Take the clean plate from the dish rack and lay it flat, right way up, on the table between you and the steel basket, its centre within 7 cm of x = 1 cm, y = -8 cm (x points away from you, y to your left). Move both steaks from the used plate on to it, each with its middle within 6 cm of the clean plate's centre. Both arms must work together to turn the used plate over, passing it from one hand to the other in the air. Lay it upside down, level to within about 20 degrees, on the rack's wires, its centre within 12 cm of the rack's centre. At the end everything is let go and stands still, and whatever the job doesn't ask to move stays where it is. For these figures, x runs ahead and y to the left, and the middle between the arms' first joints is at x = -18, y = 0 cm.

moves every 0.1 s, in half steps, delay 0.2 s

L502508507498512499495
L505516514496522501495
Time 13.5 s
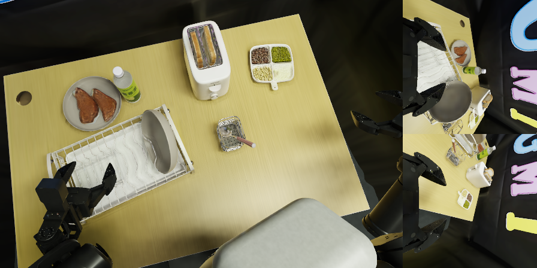C577 R614697324454558567582499558093e601691218 L425699280504559581600499496093e459688166

L525530517497534495482
L553538518501546488484
L586538502508532477470
L615530487512516468477e561496458
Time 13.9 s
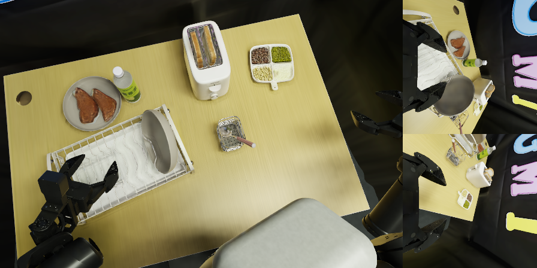C577 R614697324454558567582499558093e601691218 L430703283522558578597497475082e455686165

L641520475513506460471e590490441
L632514468510500461481
L628502469510496463489
L615498470509494465500
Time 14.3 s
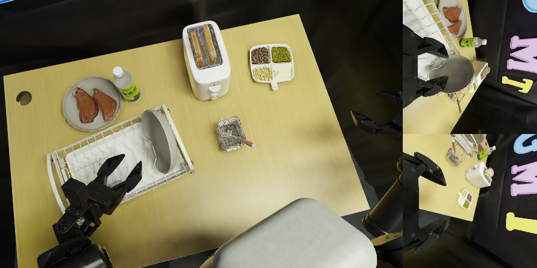C577 R614697324454558567582499558093e601691218 L457707280544541580590476462045e467684156

L587496477505496472500e526456439
L559506478501498482500
L530504489500498492500
L514504495e497492489
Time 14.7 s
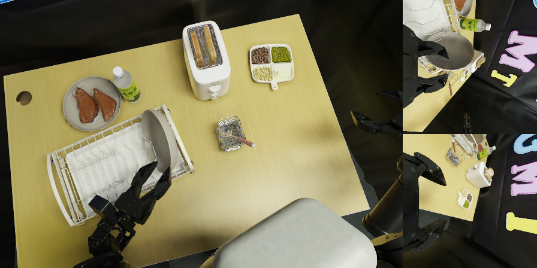C577 R614697324454558567582499558093e601691218 L475706276548528583585462463043e478678147

Le491496494
hold
hold
hold
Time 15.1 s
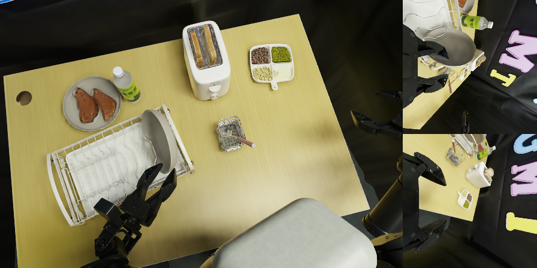C577 R614697324454558567582499558093e601691218 L476706276548527583584460465043e479677145

L508504510
L513506522
L519508532501502498500e459512514
L520508536e447512513
L519510530
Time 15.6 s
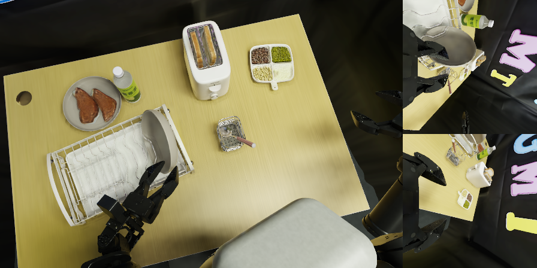C577 R614697324454558567582499558093e601691218 L478707279548527583584459465043e478678147

L518506527
L511504515501502498460e475506508
L503502505501502498460e475500500
L498504499499502502468
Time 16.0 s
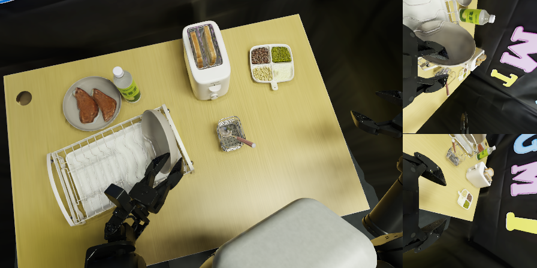C577 R614697324454558567582499558093e601691218 L481709285549526583583459464033e472680149

L500502500500500500488
L500498500500500500494
L499498502500500500494
L499500502500500500494
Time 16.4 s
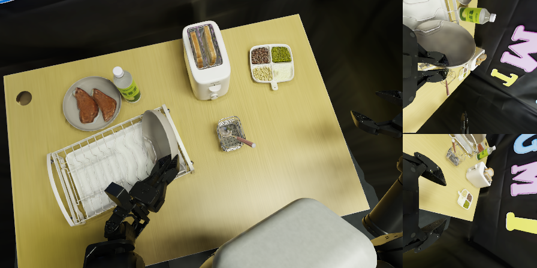C577 R614697324454558567582499558093e601691218 L481709285550527583583459463007e469680149

L511474505
L520450509
L526436513e474500504
L521438514e464500505
L513468505
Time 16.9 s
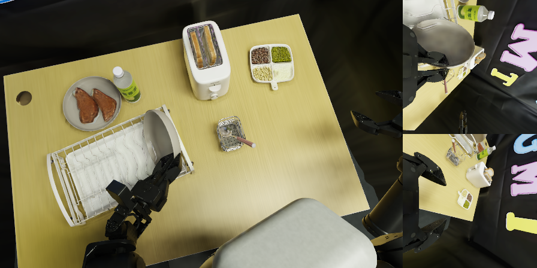C577 R614697324454558567582499558093e601691218 L484704286549527583583458464007e469680150

L505486503
hold
hold
hold
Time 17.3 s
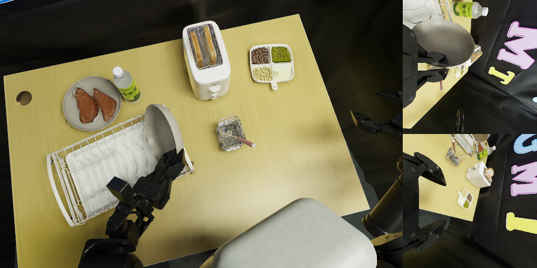C577 R614697324454558567582499558093e601691218 L486698287550527583583459463007e464680150

L502496492507506506494
L505494483511514513494
L511498468515524521494e428466473
L513496458520532528494e418458472
L518502447521538532494
L521500443522540533494
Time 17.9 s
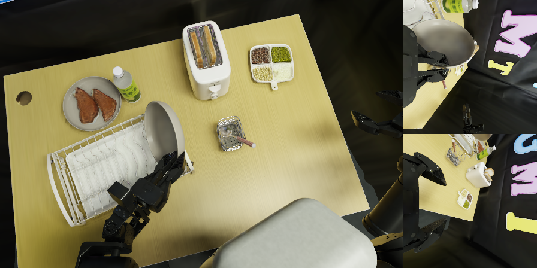C577 R614697324454558567582499558093e601691218 L488695282559524577581476446007e454675147

L526502441524542533494
L528506439525544531494
L533512438523544531494
L537516439523544531494
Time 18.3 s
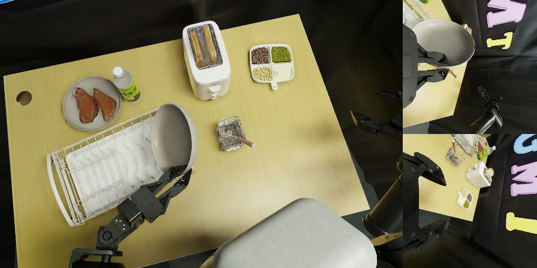C577 R614697324454558567582499558093e601691218 L493694272572526564566503425007e443668144

L541518436524546527494
L541524436524546527494
L539530438524548527494
L539532438522548526494
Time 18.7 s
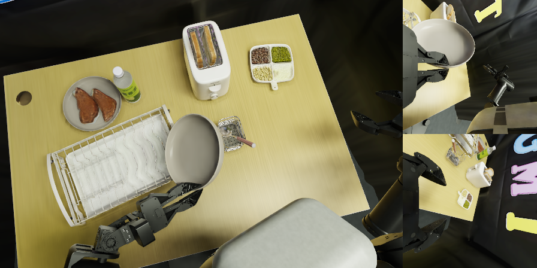C577 R614697324454558567582499558093e601691218 L502698257584534541530532410007e433663147

L537542439522548526494e472506536
L538544442522548526494e477512540
L535558451522546526494
L534568455522548526494
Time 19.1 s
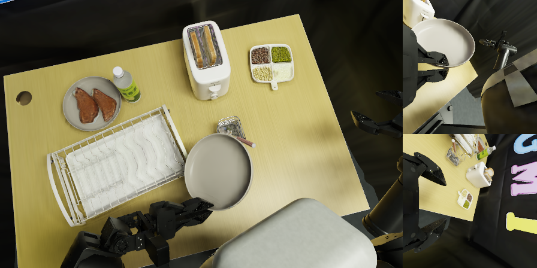C577 R614697324454558567582499558093e601691218 L509706245587547517490550414007e427664154

L530592471517546531494
L528608487514544533494
L525616507510540534494
L520620518506534533494
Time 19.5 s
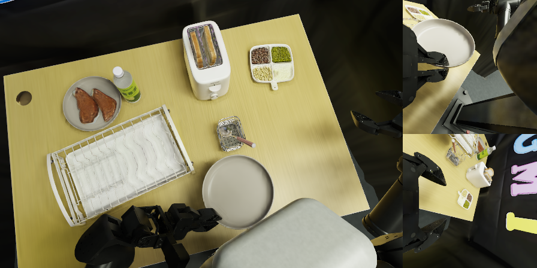C577 R614697324454558567582499558093e601691218 L515724238576565497451553431007e426671167

L517610523506524526494
L512600518503518521494
L508574510501510513494
L505552505499504504494
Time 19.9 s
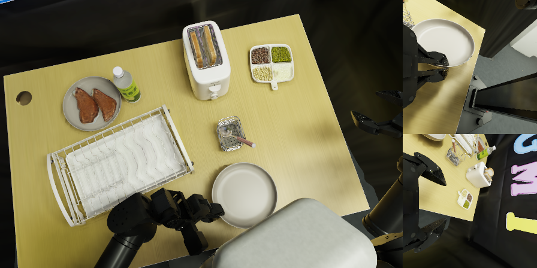C577 R614697324454558567582499558093e601691218 L517748241559580487429543444007e433681181

L502526501499502502522
L500510500499500502522
L497506497499500502518
L499504498498500501507
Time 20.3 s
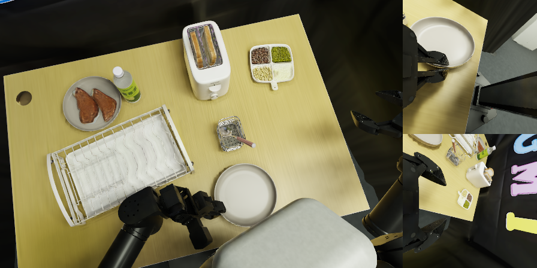C577 R614697324454558567582499558093e601691218 L518754242557581486427542446021e436683185

L498504499
L498506499
L498504499
L496504499
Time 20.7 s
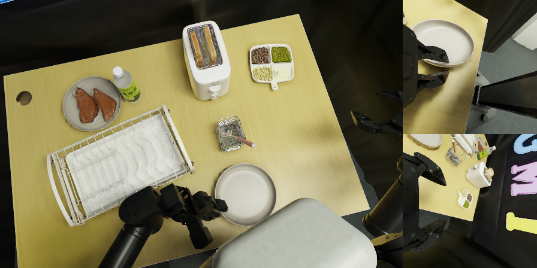C577 R614697324454558567582499558093e601691218 L518753242557581485427542446027e435683185

L496504499
L498504499
L498504499
L496504499
L496504499
L498504499
L498504499
L496504499
L497504497
L498504499
L498504499
L496504499
L496504499
L485486502
L472468505
L447446521506500500500
L428434531512500501500
L407430540517500506500
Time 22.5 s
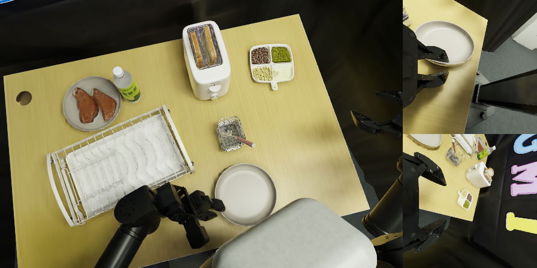C577 R614697324454558567582499558093e601691218 L513748243557581485427542446027e431680185

L400426544519502507500
L394428549518502509500
L393432553520500509500
L394438557522498512500
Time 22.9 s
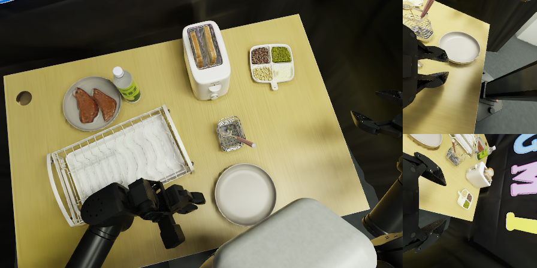C577 R614697324454558567582499558093e601691218 L497736250554584493425544451027e421673184

L393442561519498513500
L393450563520496511500
L389458570522494512500
L384468571519492515500
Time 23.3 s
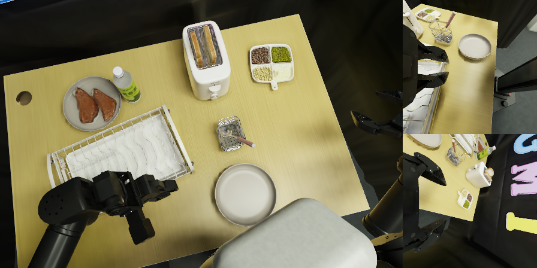C577 R614697324454558567582499558093e601691218 L473723262547588507422545457027e411661185

L386472572519492515500
L388476572519490513500
L386480572520490511500
L384486571518488511500
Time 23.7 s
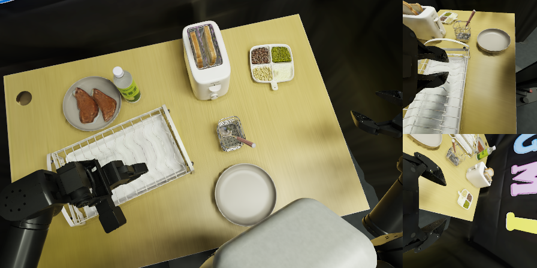C577 R614697324454558567582499558093e601691218 L450719276537591521419542458027e407655187

L385488569518488511500
L389492568518488511500
L389496568518488511500
L391504569518486509500
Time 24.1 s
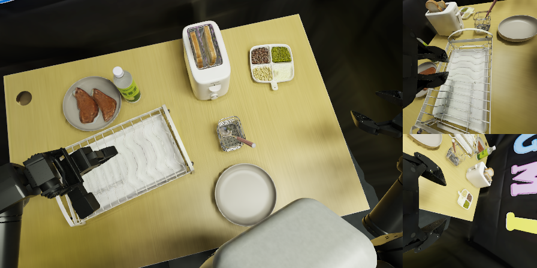C577 R614697324454558567582499558093e601691218 L426718289526590534419540457027e406654192

L391510569517486506500
L397524564515486506500
L398534564514486508500
L412552562513486505500
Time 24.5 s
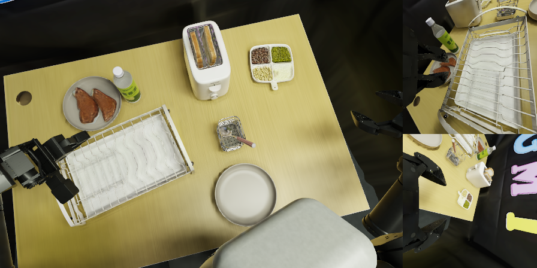C577 R614697324454558567582499558093e601691218 L405721301517587546420539455027e407655198

L418562561511486505500
L437568552509488504500
L452568548507490504500
L472556536506494502500
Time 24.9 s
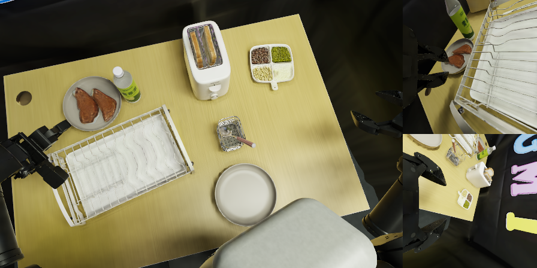C577 R614697324454558567582499558093e601691218 L383734314505583555423538450027e410656209

L485540527504496501500
L494518515
L504504507
L505496505
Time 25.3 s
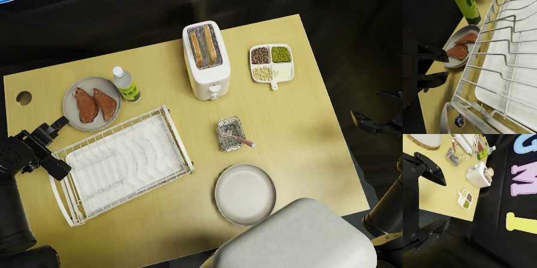C577 R614697324454558567582499558093e601691218 L378743319502582557424538448027e413657217

L503496505
L503496505
L505496505
L503498503
hold
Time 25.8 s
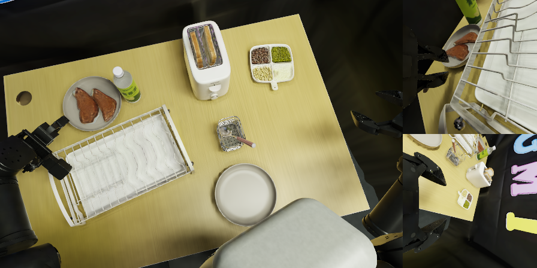C577 R614697324454558567582499558093e601691218 L379743319502582558424538448027e413657218

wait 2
L502512509
L502524515
L503532519500500500496
L501534521
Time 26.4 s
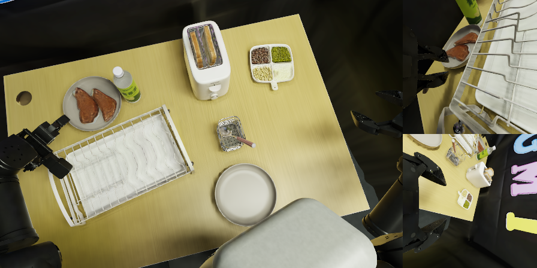C577 R614697324454558567582499558093e601691218 L379744321502581558424539448027e414657220

L501532519500500500495
L500528516
L500514508498498499476
L499504502498498499478
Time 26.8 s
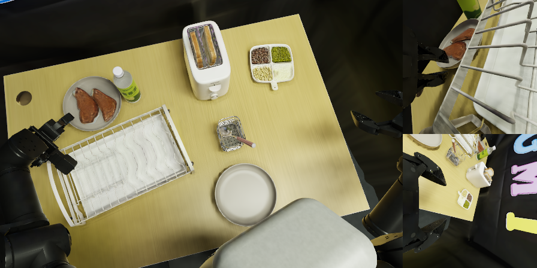C577 R614697324454558567582499558093e601691218 L379751325503581559423539449022e418656229

L496500499500500500486
L497502497499500502490
L497502497498500501490
L497502495498500499490
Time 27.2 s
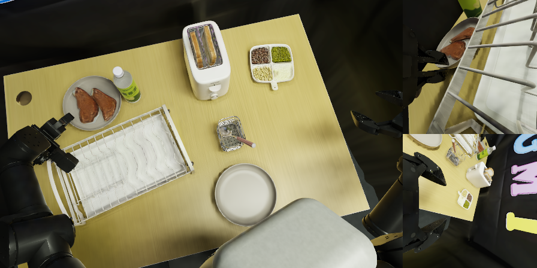C577 R614697324454558567582499558093e601691218 L380751326502581559424539449011e420654233

L497484497
L501468498501500498491
L499458502
L497458503
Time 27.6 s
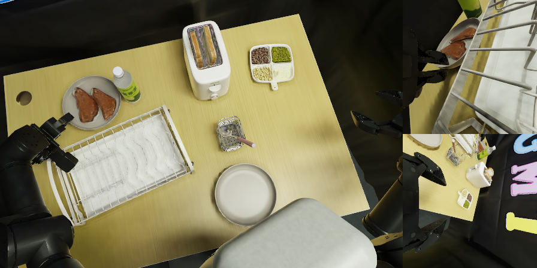C577 R614697324454558567582499558093e601691218 L380749326503582558424540448010e419654231

L500472506
L500484508
L499494504
L498492506
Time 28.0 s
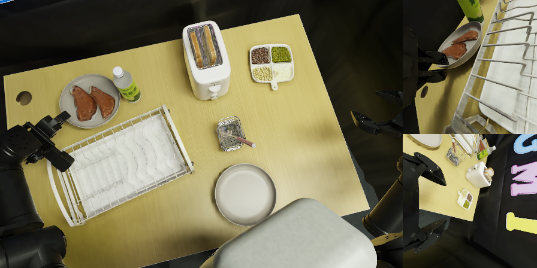C577 R614697324454558567582499558093e601691218 L380745325503582558424539448009e416655227

L498492506
L498492506
L500494506
L499494504
L499496502
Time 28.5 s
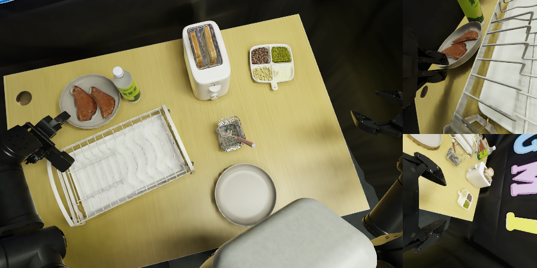C577 R614697324454558567582499558093e601691218 L380744325503582558424540448009e416655226

hold
hold
hold
hold
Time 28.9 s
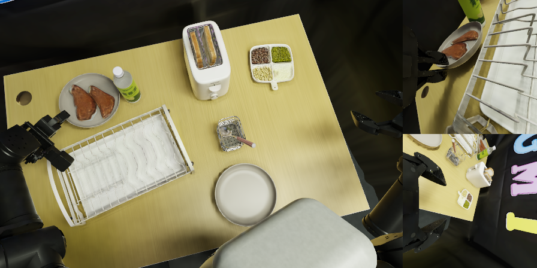C577 R614697324454558567582499558093e602690218 L380744326503581558424540448009e415654226

L500484494503504497492
L497466489505508495492
R477504502497490495500e539490485 L488442476505514495492
R451506504492482490500e559482487 L487426470508520494492
R414512498488468482493 L492410452507528496492
R385514497487458480493 L500404436505536497492
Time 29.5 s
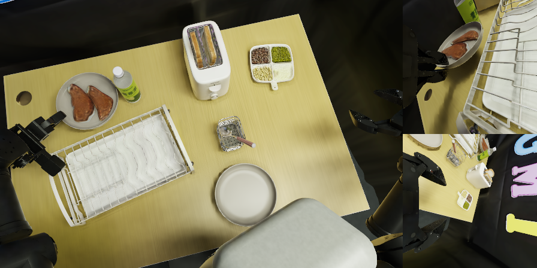C577 R610697324452561563578498562093e607689218 L380733322514578562422547459009e411650220

R367516486486452482489e570470526 L530418425500546500492
R362516476488452482492e570464533 L557434426499554504492
R366518461489454485491 L591460435497558503492
R363516456491454487494 L604480440495556503492
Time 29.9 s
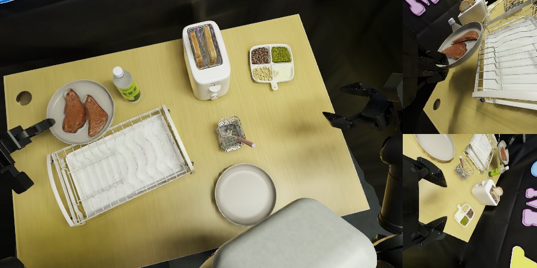C577 R589699323445572544559496581084e617685221 L384716311532575558415550482009e404643212

R366514451494454490491 L619494448498556501492
R368512445496452493493e525474554 L619500455499554504492
R372512438496454493490e522472559 L621506455498552501492
R380510436498456493493 L623508458498552501492
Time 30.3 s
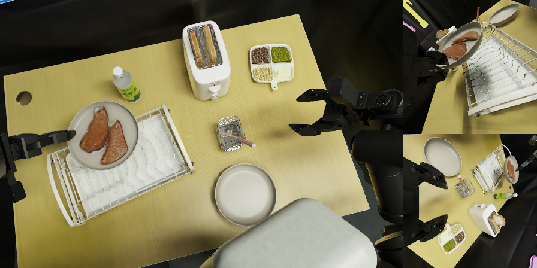C577 R562703314441578521530497595075e623681229 L406711300551576541414548517009e401638205

R376508430497454495491 L620510459499550502492
R380508427499454496493 L622508460500550500492
R383506424500454494493e470486577 L625512458498550499492
R382506420500456494500e460484583 L627512459498548499492
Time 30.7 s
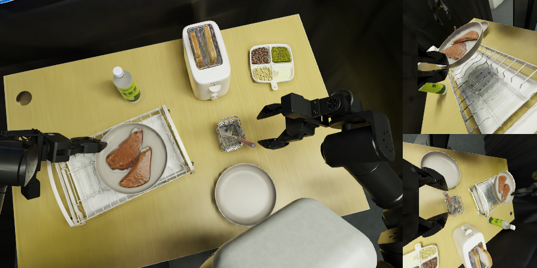C577 R534705299441581498495498600063e621677244 L433712291562577517428548550009e401639205

R388502421502456492500 L622512460500546500492
R390502415502456492500 L614512458500544500492
R399500420502460492500 L597512461498538499492
R410498425504464493500 L583512466498532499492
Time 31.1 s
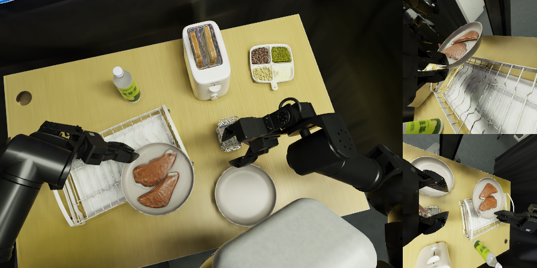C577 R514706284447583483468500595059e613675257 L454713284564577498445548568009e403641210

R436498444504474493500e439472559 L558510476500522500492
R455498459504482493500e456468550 L544506481500516500492
R481498487503492497500 L521504491500508500492
R493500494 L509502496
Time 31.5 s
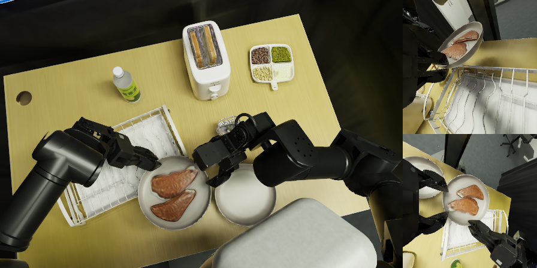C577 R498705270456586473449500586059e599673267 L469715278563576486459548578009e405644214

hold
hold
hold
hold
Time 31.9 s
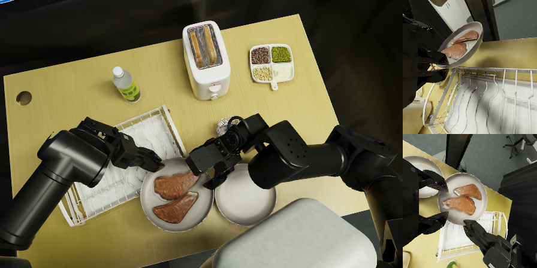C577 R497705269458586473446500584059e596671270 L471715277563576484461548579009e405645215

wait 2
R492514500501498498500
R484528500
R479538493
R481542487501498498500
R485538486e490504497
R487530486e494502498
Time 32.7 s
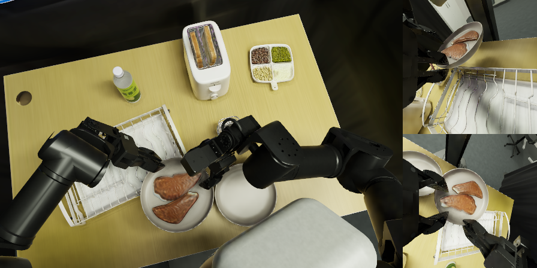C577 R493712269459587473446500584059e594673269 L471715277563576484461548579009e406645215

R493516494501500498463
R497506495500500500463
R499500498500500500471
R501500498500498500487
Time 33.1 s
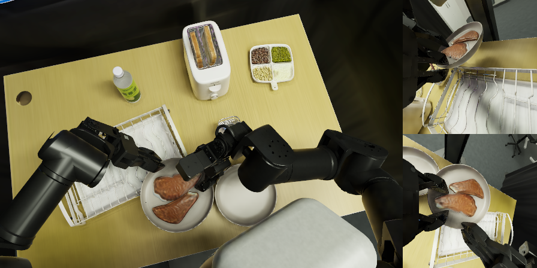C577 R491716268459587473446500584036e593673268 L471716277563576484461548579009e406645215

R501500498500498500487
R501500498500500500487
R504472499
R506446500
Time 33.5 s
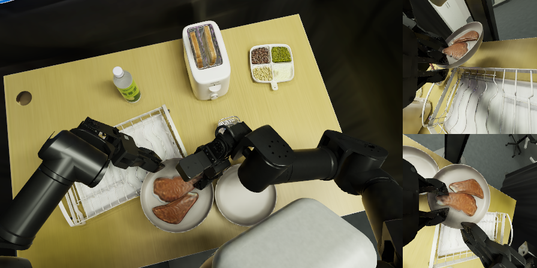C577 R491716267459587473446500584036e593673269 L471716277563576484461548579009e406645215

R512438503
R521446506
R515468506
R503488505
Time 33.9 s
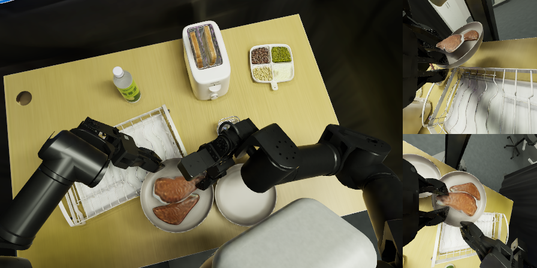C577 R495706267459587473446501584036e593670272 L471716277563576484461548579009e406645215

hold
hold
R523498506499498502490
R546496512498498506490
R582496519496498507490
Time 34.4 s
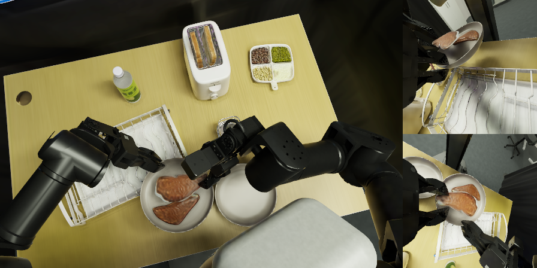C577 R496704268459587473445500583036e599669271 L471716277563576484461548579009e406645215

R606496521496498507490
R625498527e634470446
R633502522496502499490e631454441
R632526518497502495490
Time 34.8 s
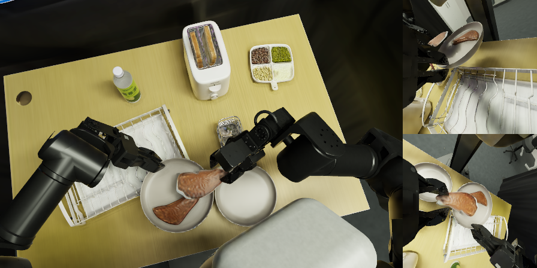C577 R516703271456584469443500582036e618667262 L471716277563576484461548579009e406645215

R624550510497504495490
R591590491498508493490
R561620481498510493490
R533634467499508496490
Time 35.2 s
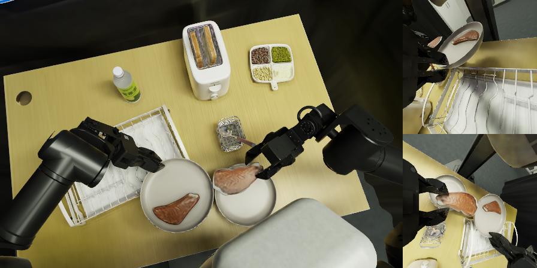C577 R539713274457585471445501583035e638659250 L471716277563576484461548579009e406645215

R521640466501510496490
R511628468501508498490e491536454
R507618475500506500490e482542458
R502588484
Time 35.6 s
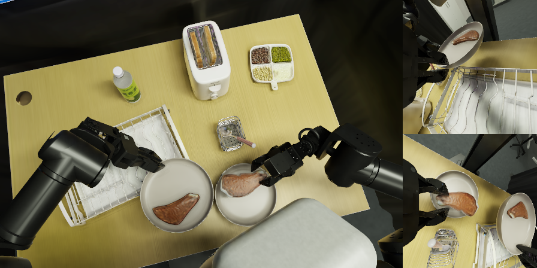C577 R544739269457587475450500586035e641661241 L471716277563576484461548579009e406645215

R504564491
R501530498500500500514
R501510498500500500514
R498500499500500500511
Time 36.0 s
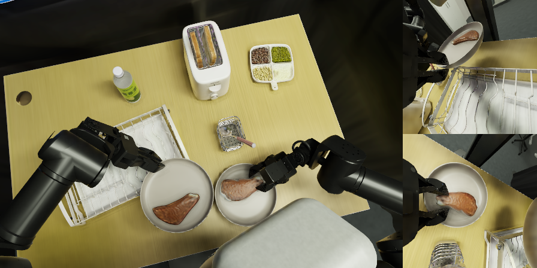C577 R545753267457587475451500587037e639666237 L471716277563576484461548579009e406645215

R498500499500500500505
hold
hold
hold
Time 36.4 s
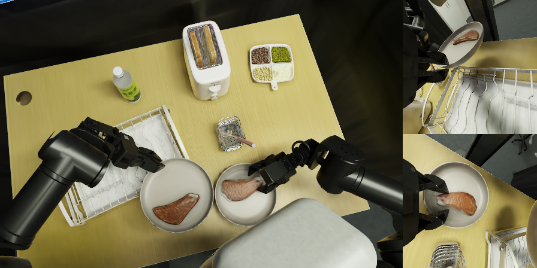C577 R544753267456587475451500587048e639665237 L471716277563576484461548579009e406645215

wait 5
R505480503
R511460507
R496434507500498500500
R478420505499496502500
R446404500500490506500
R432402499498488506500
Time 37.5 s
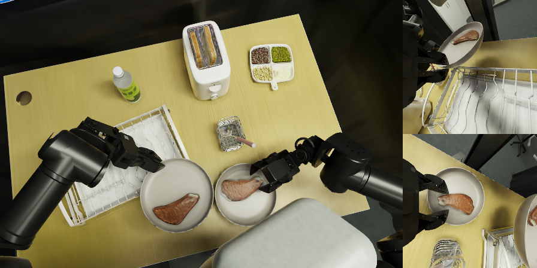C577 R543741267456586474450501586048e639664239 L471716277563576484461548579009e406645215

R419398495499488510500
R419400495501488511500e443538537
R418404491500488508500e432536546
R414406488500488508500
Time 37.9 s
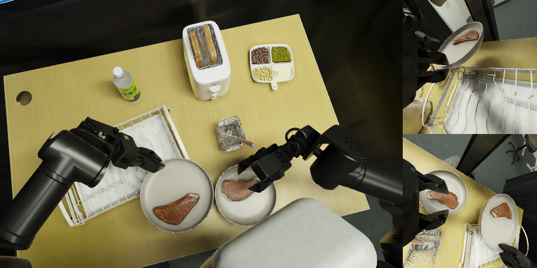C577 R529721266455584469443500582048e631669246 L471716277563576484461548579009e406645215

R405420484500486508500
R396432479500486506500
R402468472498488501500
R411496470499488498500e413494558
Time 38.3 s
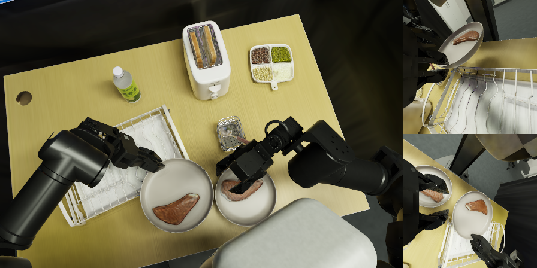C577 R513706263454581464437498578048e617674256 L471716277563576484461548579009e406645215

R439514474497492495500e439488544
R459512483499494496500
R481510493
R494504498
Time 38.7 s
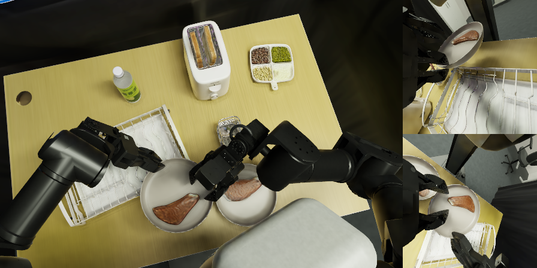C577 R496705257458581460432500573048e601674266 L471715277563576484461548579009e406645215

hold
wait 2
R496514493502504501500
R490526483502506501500
R487536470
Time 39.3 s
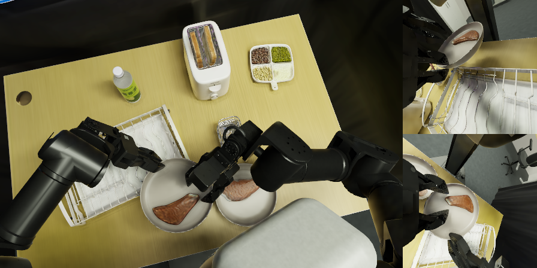C577 R494706257457582461432499574048e598674266 L471715277563576484461548579009e406645215

R481540470498502499500
R483536477
R487530480
R492518492500500500466
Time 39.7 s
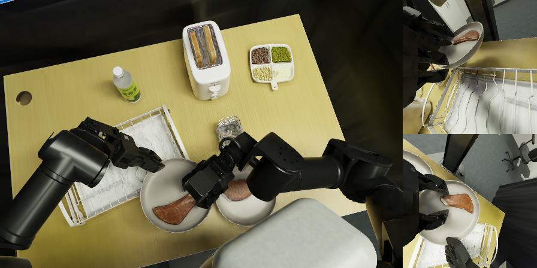C577 R491714252457582462434500575048e597677263 L471715277563576484461548579009e406645215

R499508496500500500466
R501502498500502500475
R501500498500500500488
R500500500500500500488
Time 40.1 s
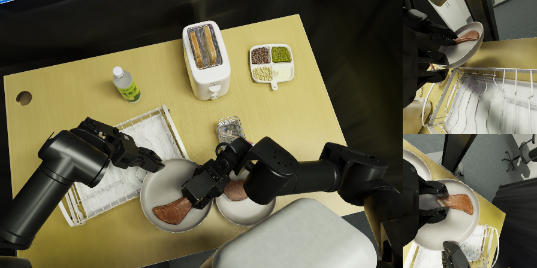C577 R490716251456582462434500575028e596678262 L471716277563576484461548579009e406645215

R500500500500500500488
R504474499
R506446500
R512438503
R521444506
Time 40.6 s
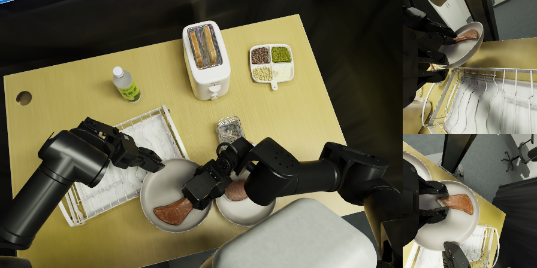C577 R492711251457582462434501575028e596677263 L471715277563576484461548579009e406645215

R515468504e510482519
R503486503e503488513
R499498502
R501500498
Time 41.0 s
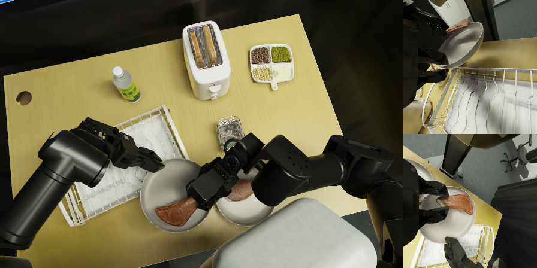C577 R494704252456582462434499575028e597674266 L471715277563576484461548579009e406645215

hold
R522496495498496501490
R544494491495492505490
R576496485492488506490
R601500479492484508490
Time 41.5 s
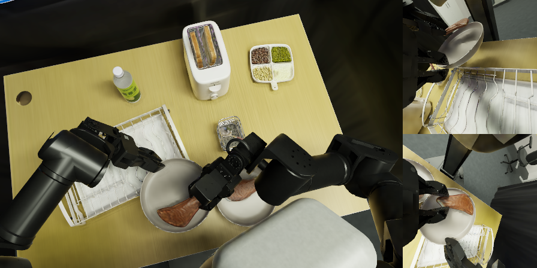C577 R497704250457581460432499573028e601674265 L471715277563576484461548579009e406645215

R617512481493486504490
R624522483491490502490e632448437
R617546495494498498490
R613566511500504494490
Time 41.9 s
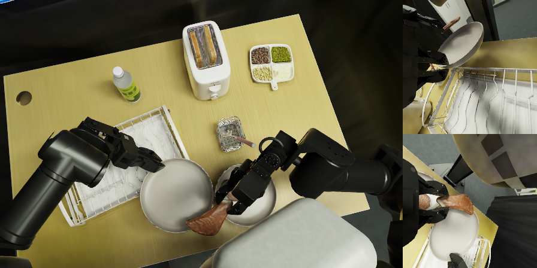C577 R520705245458576450423500564028e626668254 L471715277563576484461548579009e406645215

R596588521500512492490
R581602529503518490490
R567614530504522491490
R558618530506522493490
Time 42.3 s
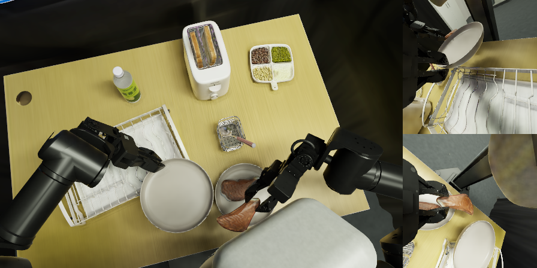C577 R538719248458578453426501567028e642657245 L471715277563576484461548579009e406645215

R541614517503520497490e504514462
R525608507502516499490e493532463
R508578500500510500490
R504556499
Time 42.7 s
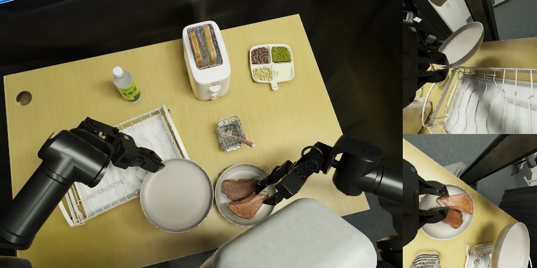C577 R547742254455581463436500577028e646656238 L471715277563576484461548579009e406645215

R498528499500502500514
R498508499500502500514
R499500502500500500512
R499500502499500502505
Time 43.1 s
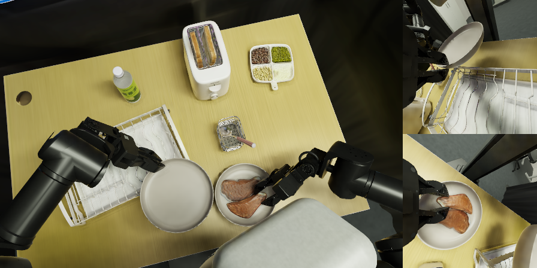C577 R548751254454581464439500579036e643660236 L471715277563576484461548579009e406645215

hold
hold
hold
hold
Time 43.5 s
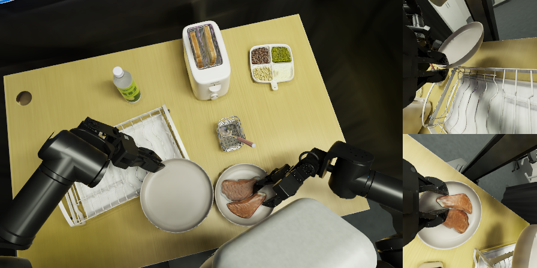C577 R548751254453581464439500579040e644659236 L471715277563576484461548579009e405644214

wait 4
R505480503 L506488510511500499492
R511460507 L511476520521502497492
R510434525500508506500 L522458533536502495492
R504416538496516514500 L530444543547500494492
R501404558495526519500 L536430545554500491492
R495400567495534526500 L538424545558498492492
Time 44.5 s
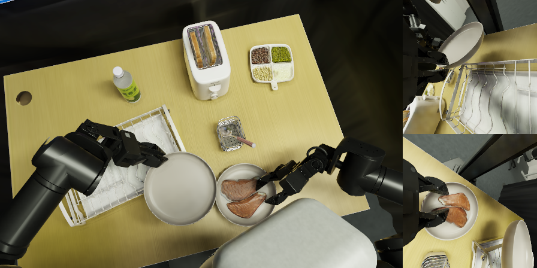C577 R549739258447577465444498583040e648650237 L476708285565576503463528589009e403642209

R497400567495536526507 L538420543559496495492
R498400564492536525507e522400518 L541416540557494494492
R498398562492538523507e509364546 L543412534558492492492
R499400560492538523500 L543412532558492490492
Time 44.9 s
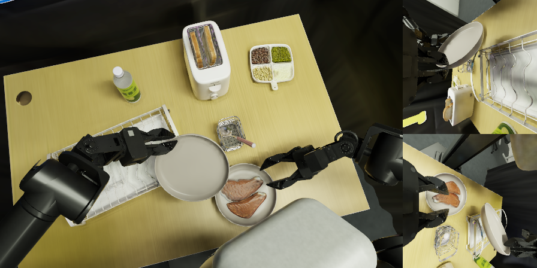C577 R547716273424562480469494595045e653631241 L484691296568564536461490591009e400638199

R503404552491536520505 L540412527556490492492
R501408550489538520500e472382536 L538412522554488489492
R499402551490540522500e475406516 L534420513551490488492
R497402551490540524500 L529432508544490489492
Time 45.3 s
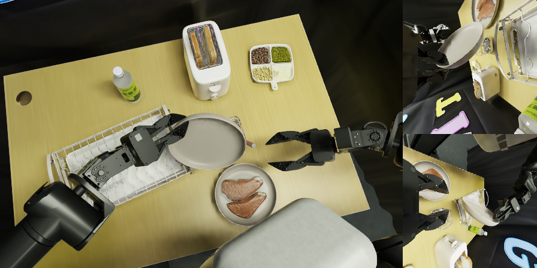C577 R545694287411546502500496600050e652607248 L492671303567537565452455575009e399634192

R495410544490534522500 L522454504531492492492
R490418537493530519500 L516468500520496493492
R492440525496522515500 L509486498511498497492
R492458514497514512500 L505496497
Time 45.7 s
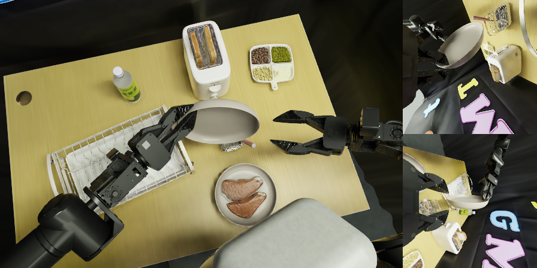C577 R544674298408532524526504596051e649594249 L496659305564515575445441559009e399635191

R498482508497508505500
R498494499
hold
hold
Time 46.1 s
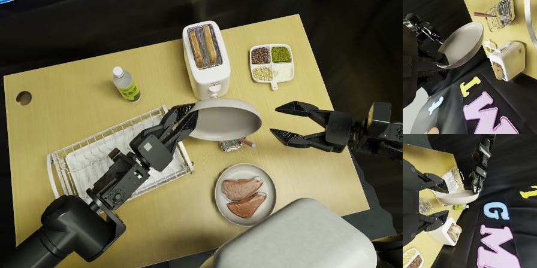C577 R543669300408527529532507594051e649593248 L496659305564514575445440558009e399636191

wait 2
R477508508
R454514517501502498500
R432510524
R422510523
R432504522
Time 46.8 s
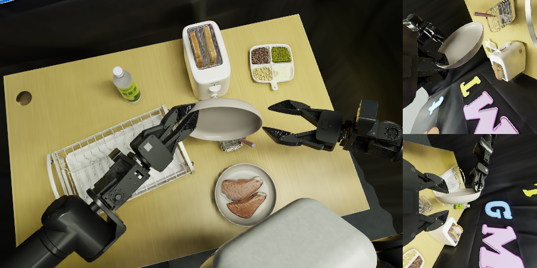C577 R535673303409530530534507594051e651604247 L496659305564514576444440558009e399636191

R447500521
R471490515503502505460
R482474514504502509460
R497488505503500503460
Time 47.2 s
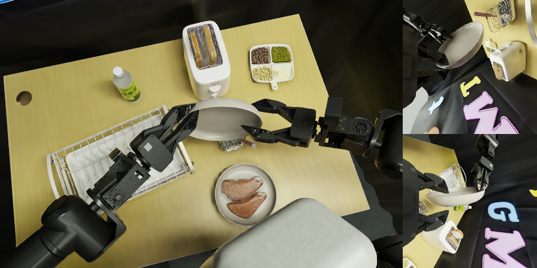C577 R525675306409529530533508594043e655630241 L496659305564514576444440558009e399636191

R500502500500500500476
R503502505500502500480
R503500505500502500480
R503500505500502500480
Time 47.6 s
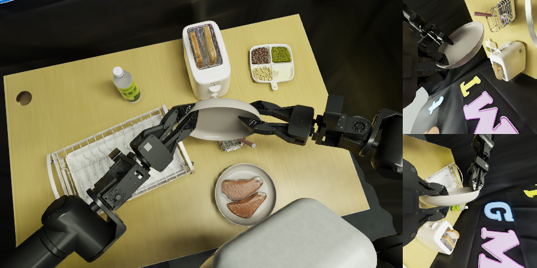C577 R524674306409527530533507594021e654635239 L496659305564514576444440558008e399636191

R501500504
R501500504
R501500504
R501500502
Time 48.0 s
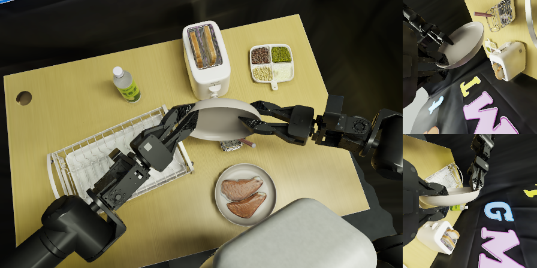C577 R524674306409527530533507594021e654635239 L496659305564514576444440558008e399636191

hold
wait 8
L500500500500500500526
L500500500500500500526
R499498496 L499502502498500499522
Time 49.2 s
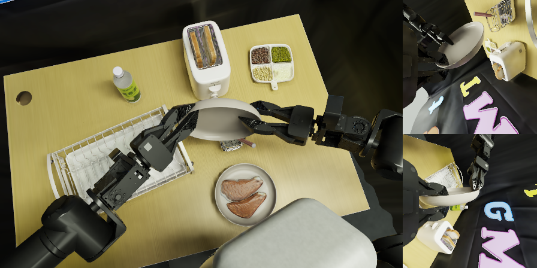C577 R525674307409528531535507594021e654635239 L496658305564513576444440558011e399636191

R495498488 L497504503498500501509
R494498492 L497502503
R497500495 L497498503
R499500496
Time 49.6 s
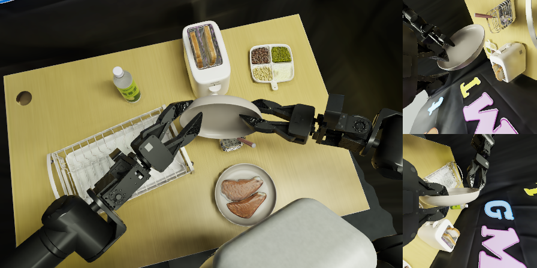C577 R525674307409528531534507594021e654635239 L497659305564514575445441559033e399636191

hold
L490498477
L482492452
L478496443
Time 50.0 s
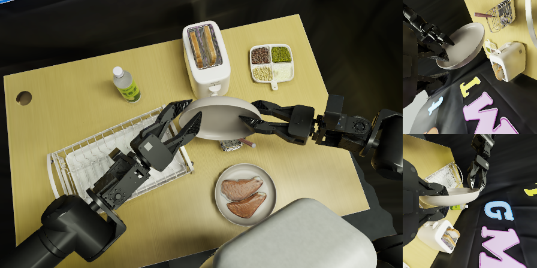C577 R525674306409527531534507594021e654635239 L496658304564514575445441558033e399634190

L479498445
L488504468
L497508489
L501504498
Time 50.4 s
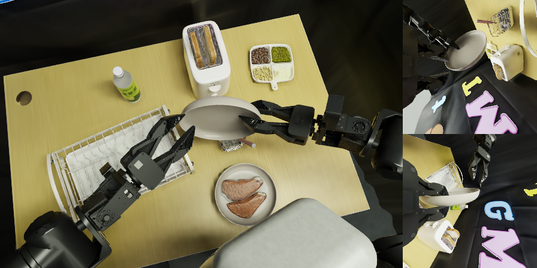C577 R525674306409527531534507594021e654635239 L492656294564514575445440558033e397620184

L501504498
L501504498
L501504498
hold
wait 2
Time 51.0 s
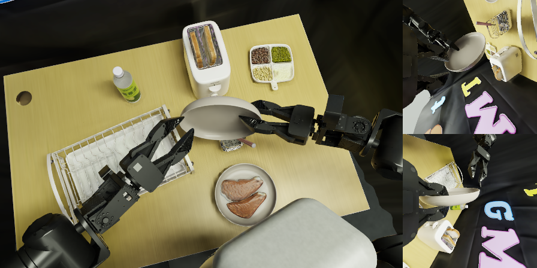C577 R525674306409527531534507594021e654635239 L492657294564514575445441558034e397617183

hold
L479508501499496504500
L457516505496492507500
R481500493511496499490 L423530509492486514500
R465502485521492499490 L400538511491482520500
R433502470534486503490 L380544508488478524500
R413506463545484503490 L373544504488476524500
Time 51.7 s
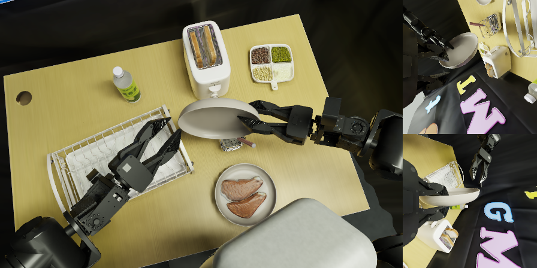C577 R522674305408526530531499595021e651642239 L479662295556523580445438557034e399607181

R387506456551482503490 L370542499488476524500
R375508455554480500490e411620508 L369540495488476524500
R369512455554480500490e401608514 L368538492488476524500
R368512457554482500490 L366536490488476524500
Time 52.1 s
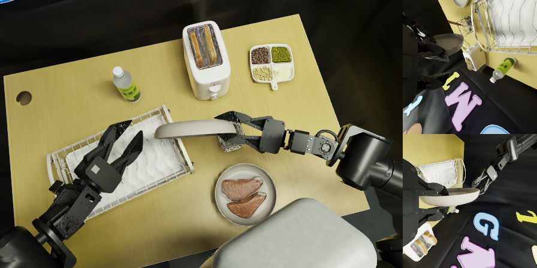C577 R501676298405516526518462591021e639662240 L453670295537538585446434553034e402593178

R368520457552484497490 L365532486488474524500
R369522455553484495490 L366530484488474522500
R369528455553484495490 L367528480488476522500
R370532458555484494490e391536529 L365528477488476522500
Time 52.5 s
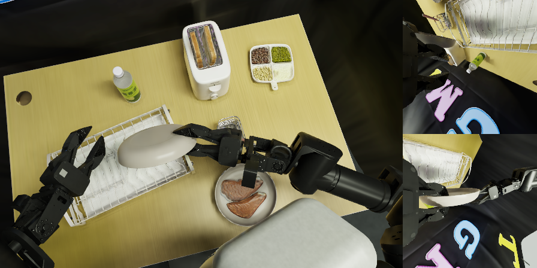C577 R475680290402509520508428569021e619678245 L427677293515550585448430550034e406584177

R376544459555486494490e392528526 L368526476488476522500
R380554462553488493490 L368524474488476522500
R387572466550490490490 L380520475489480518500
R393580468550492490490 L393516476492482516500
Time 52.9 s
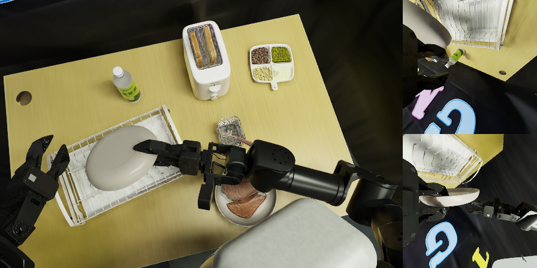C577 R450688282401507514499406534021e598684251 L400683288493557582451427547034e408580178

R415590476541494492490 L418512481493486513500e502492517
R435592481531496492490 L442508485496490509500e502492515
R465576491518498494490 L472502495498496506500
R483554494507498498490 L492498500
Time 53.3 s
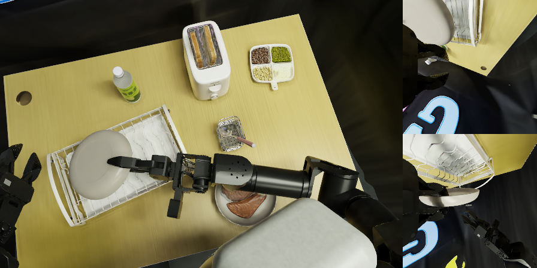C577 R432705278401509512492400504021e582684254 L383686284479560577453425546034e409579180

R500542500501500490514 L497496503
R507534498497500479511 L499496504
R514534495497500472521 L499498502
R516528496497500472515
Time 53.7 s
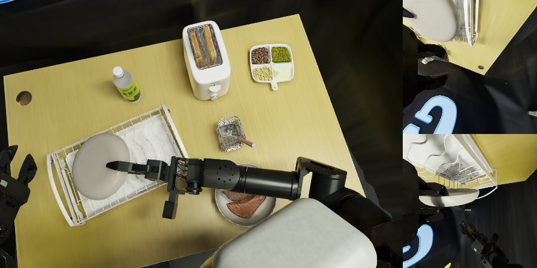C577 R431715277402517512483401502028e578684254 L382686283478560577453425546034e409579181

R514528495497500472522
R509526496497500472516e496486524
R507526496497498472521e491484527
R508524494497498470515
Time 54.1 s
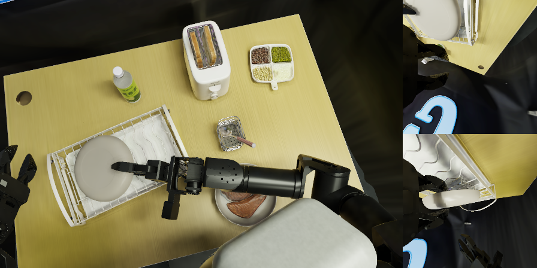C577 R434722277408538512463407506052e579683256 L382686283478560577453425546034e409579181

R516522496497500470517
R519516492497498472511
R531492494497498481509
R539464494499500489505
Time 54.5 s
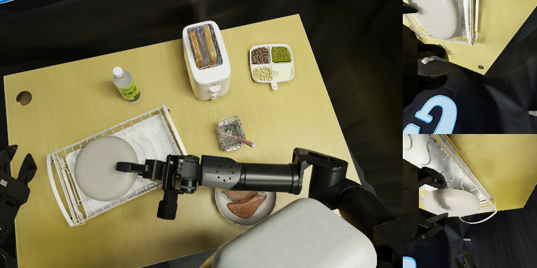C577 R438728276419558510443418507071e578680260 L382686283478560577453425546034e409579181

R547434494
R549414494
R553410493e555484519
R558414492e556484515
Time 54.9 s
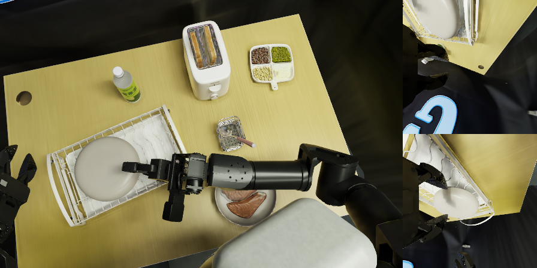C577 R446719275422562509438422507076e583679262 L382686283478560577453425546034e409579181

R547432494
R534450495
R518478496
R504494499
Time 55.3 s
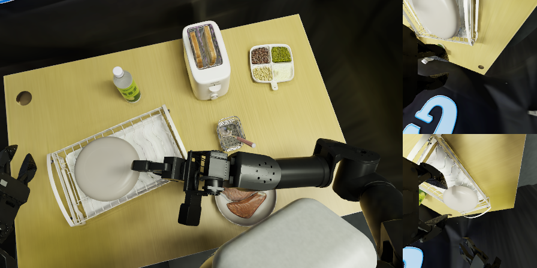C577 R458703274422562509439421507076e593677265 L382686283478560577453425546034e409579181

hold
hold
hold
hold
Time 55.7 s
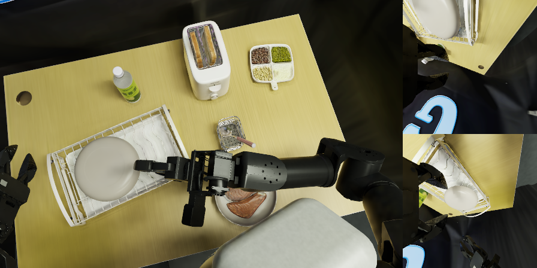C577 R458702274422562509439421507076e595676265 L382686283478560577453425546034e409579181

hold
hold
hold
hold
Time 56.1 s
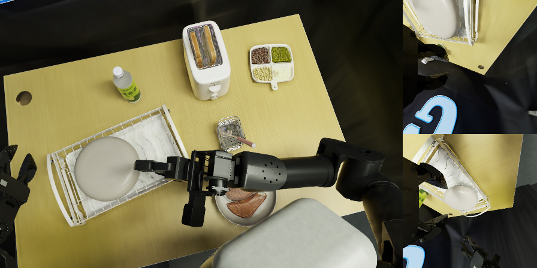C577 R458702274422562509439421507076e595676265 L382686283478560577453425546034e409579181

hold
hold
hold
hold
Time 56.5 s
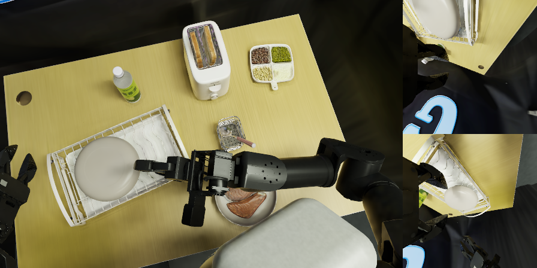C577 R458702274422562509439421507076e595676265 L382686283478560577453425546034e409579181

done
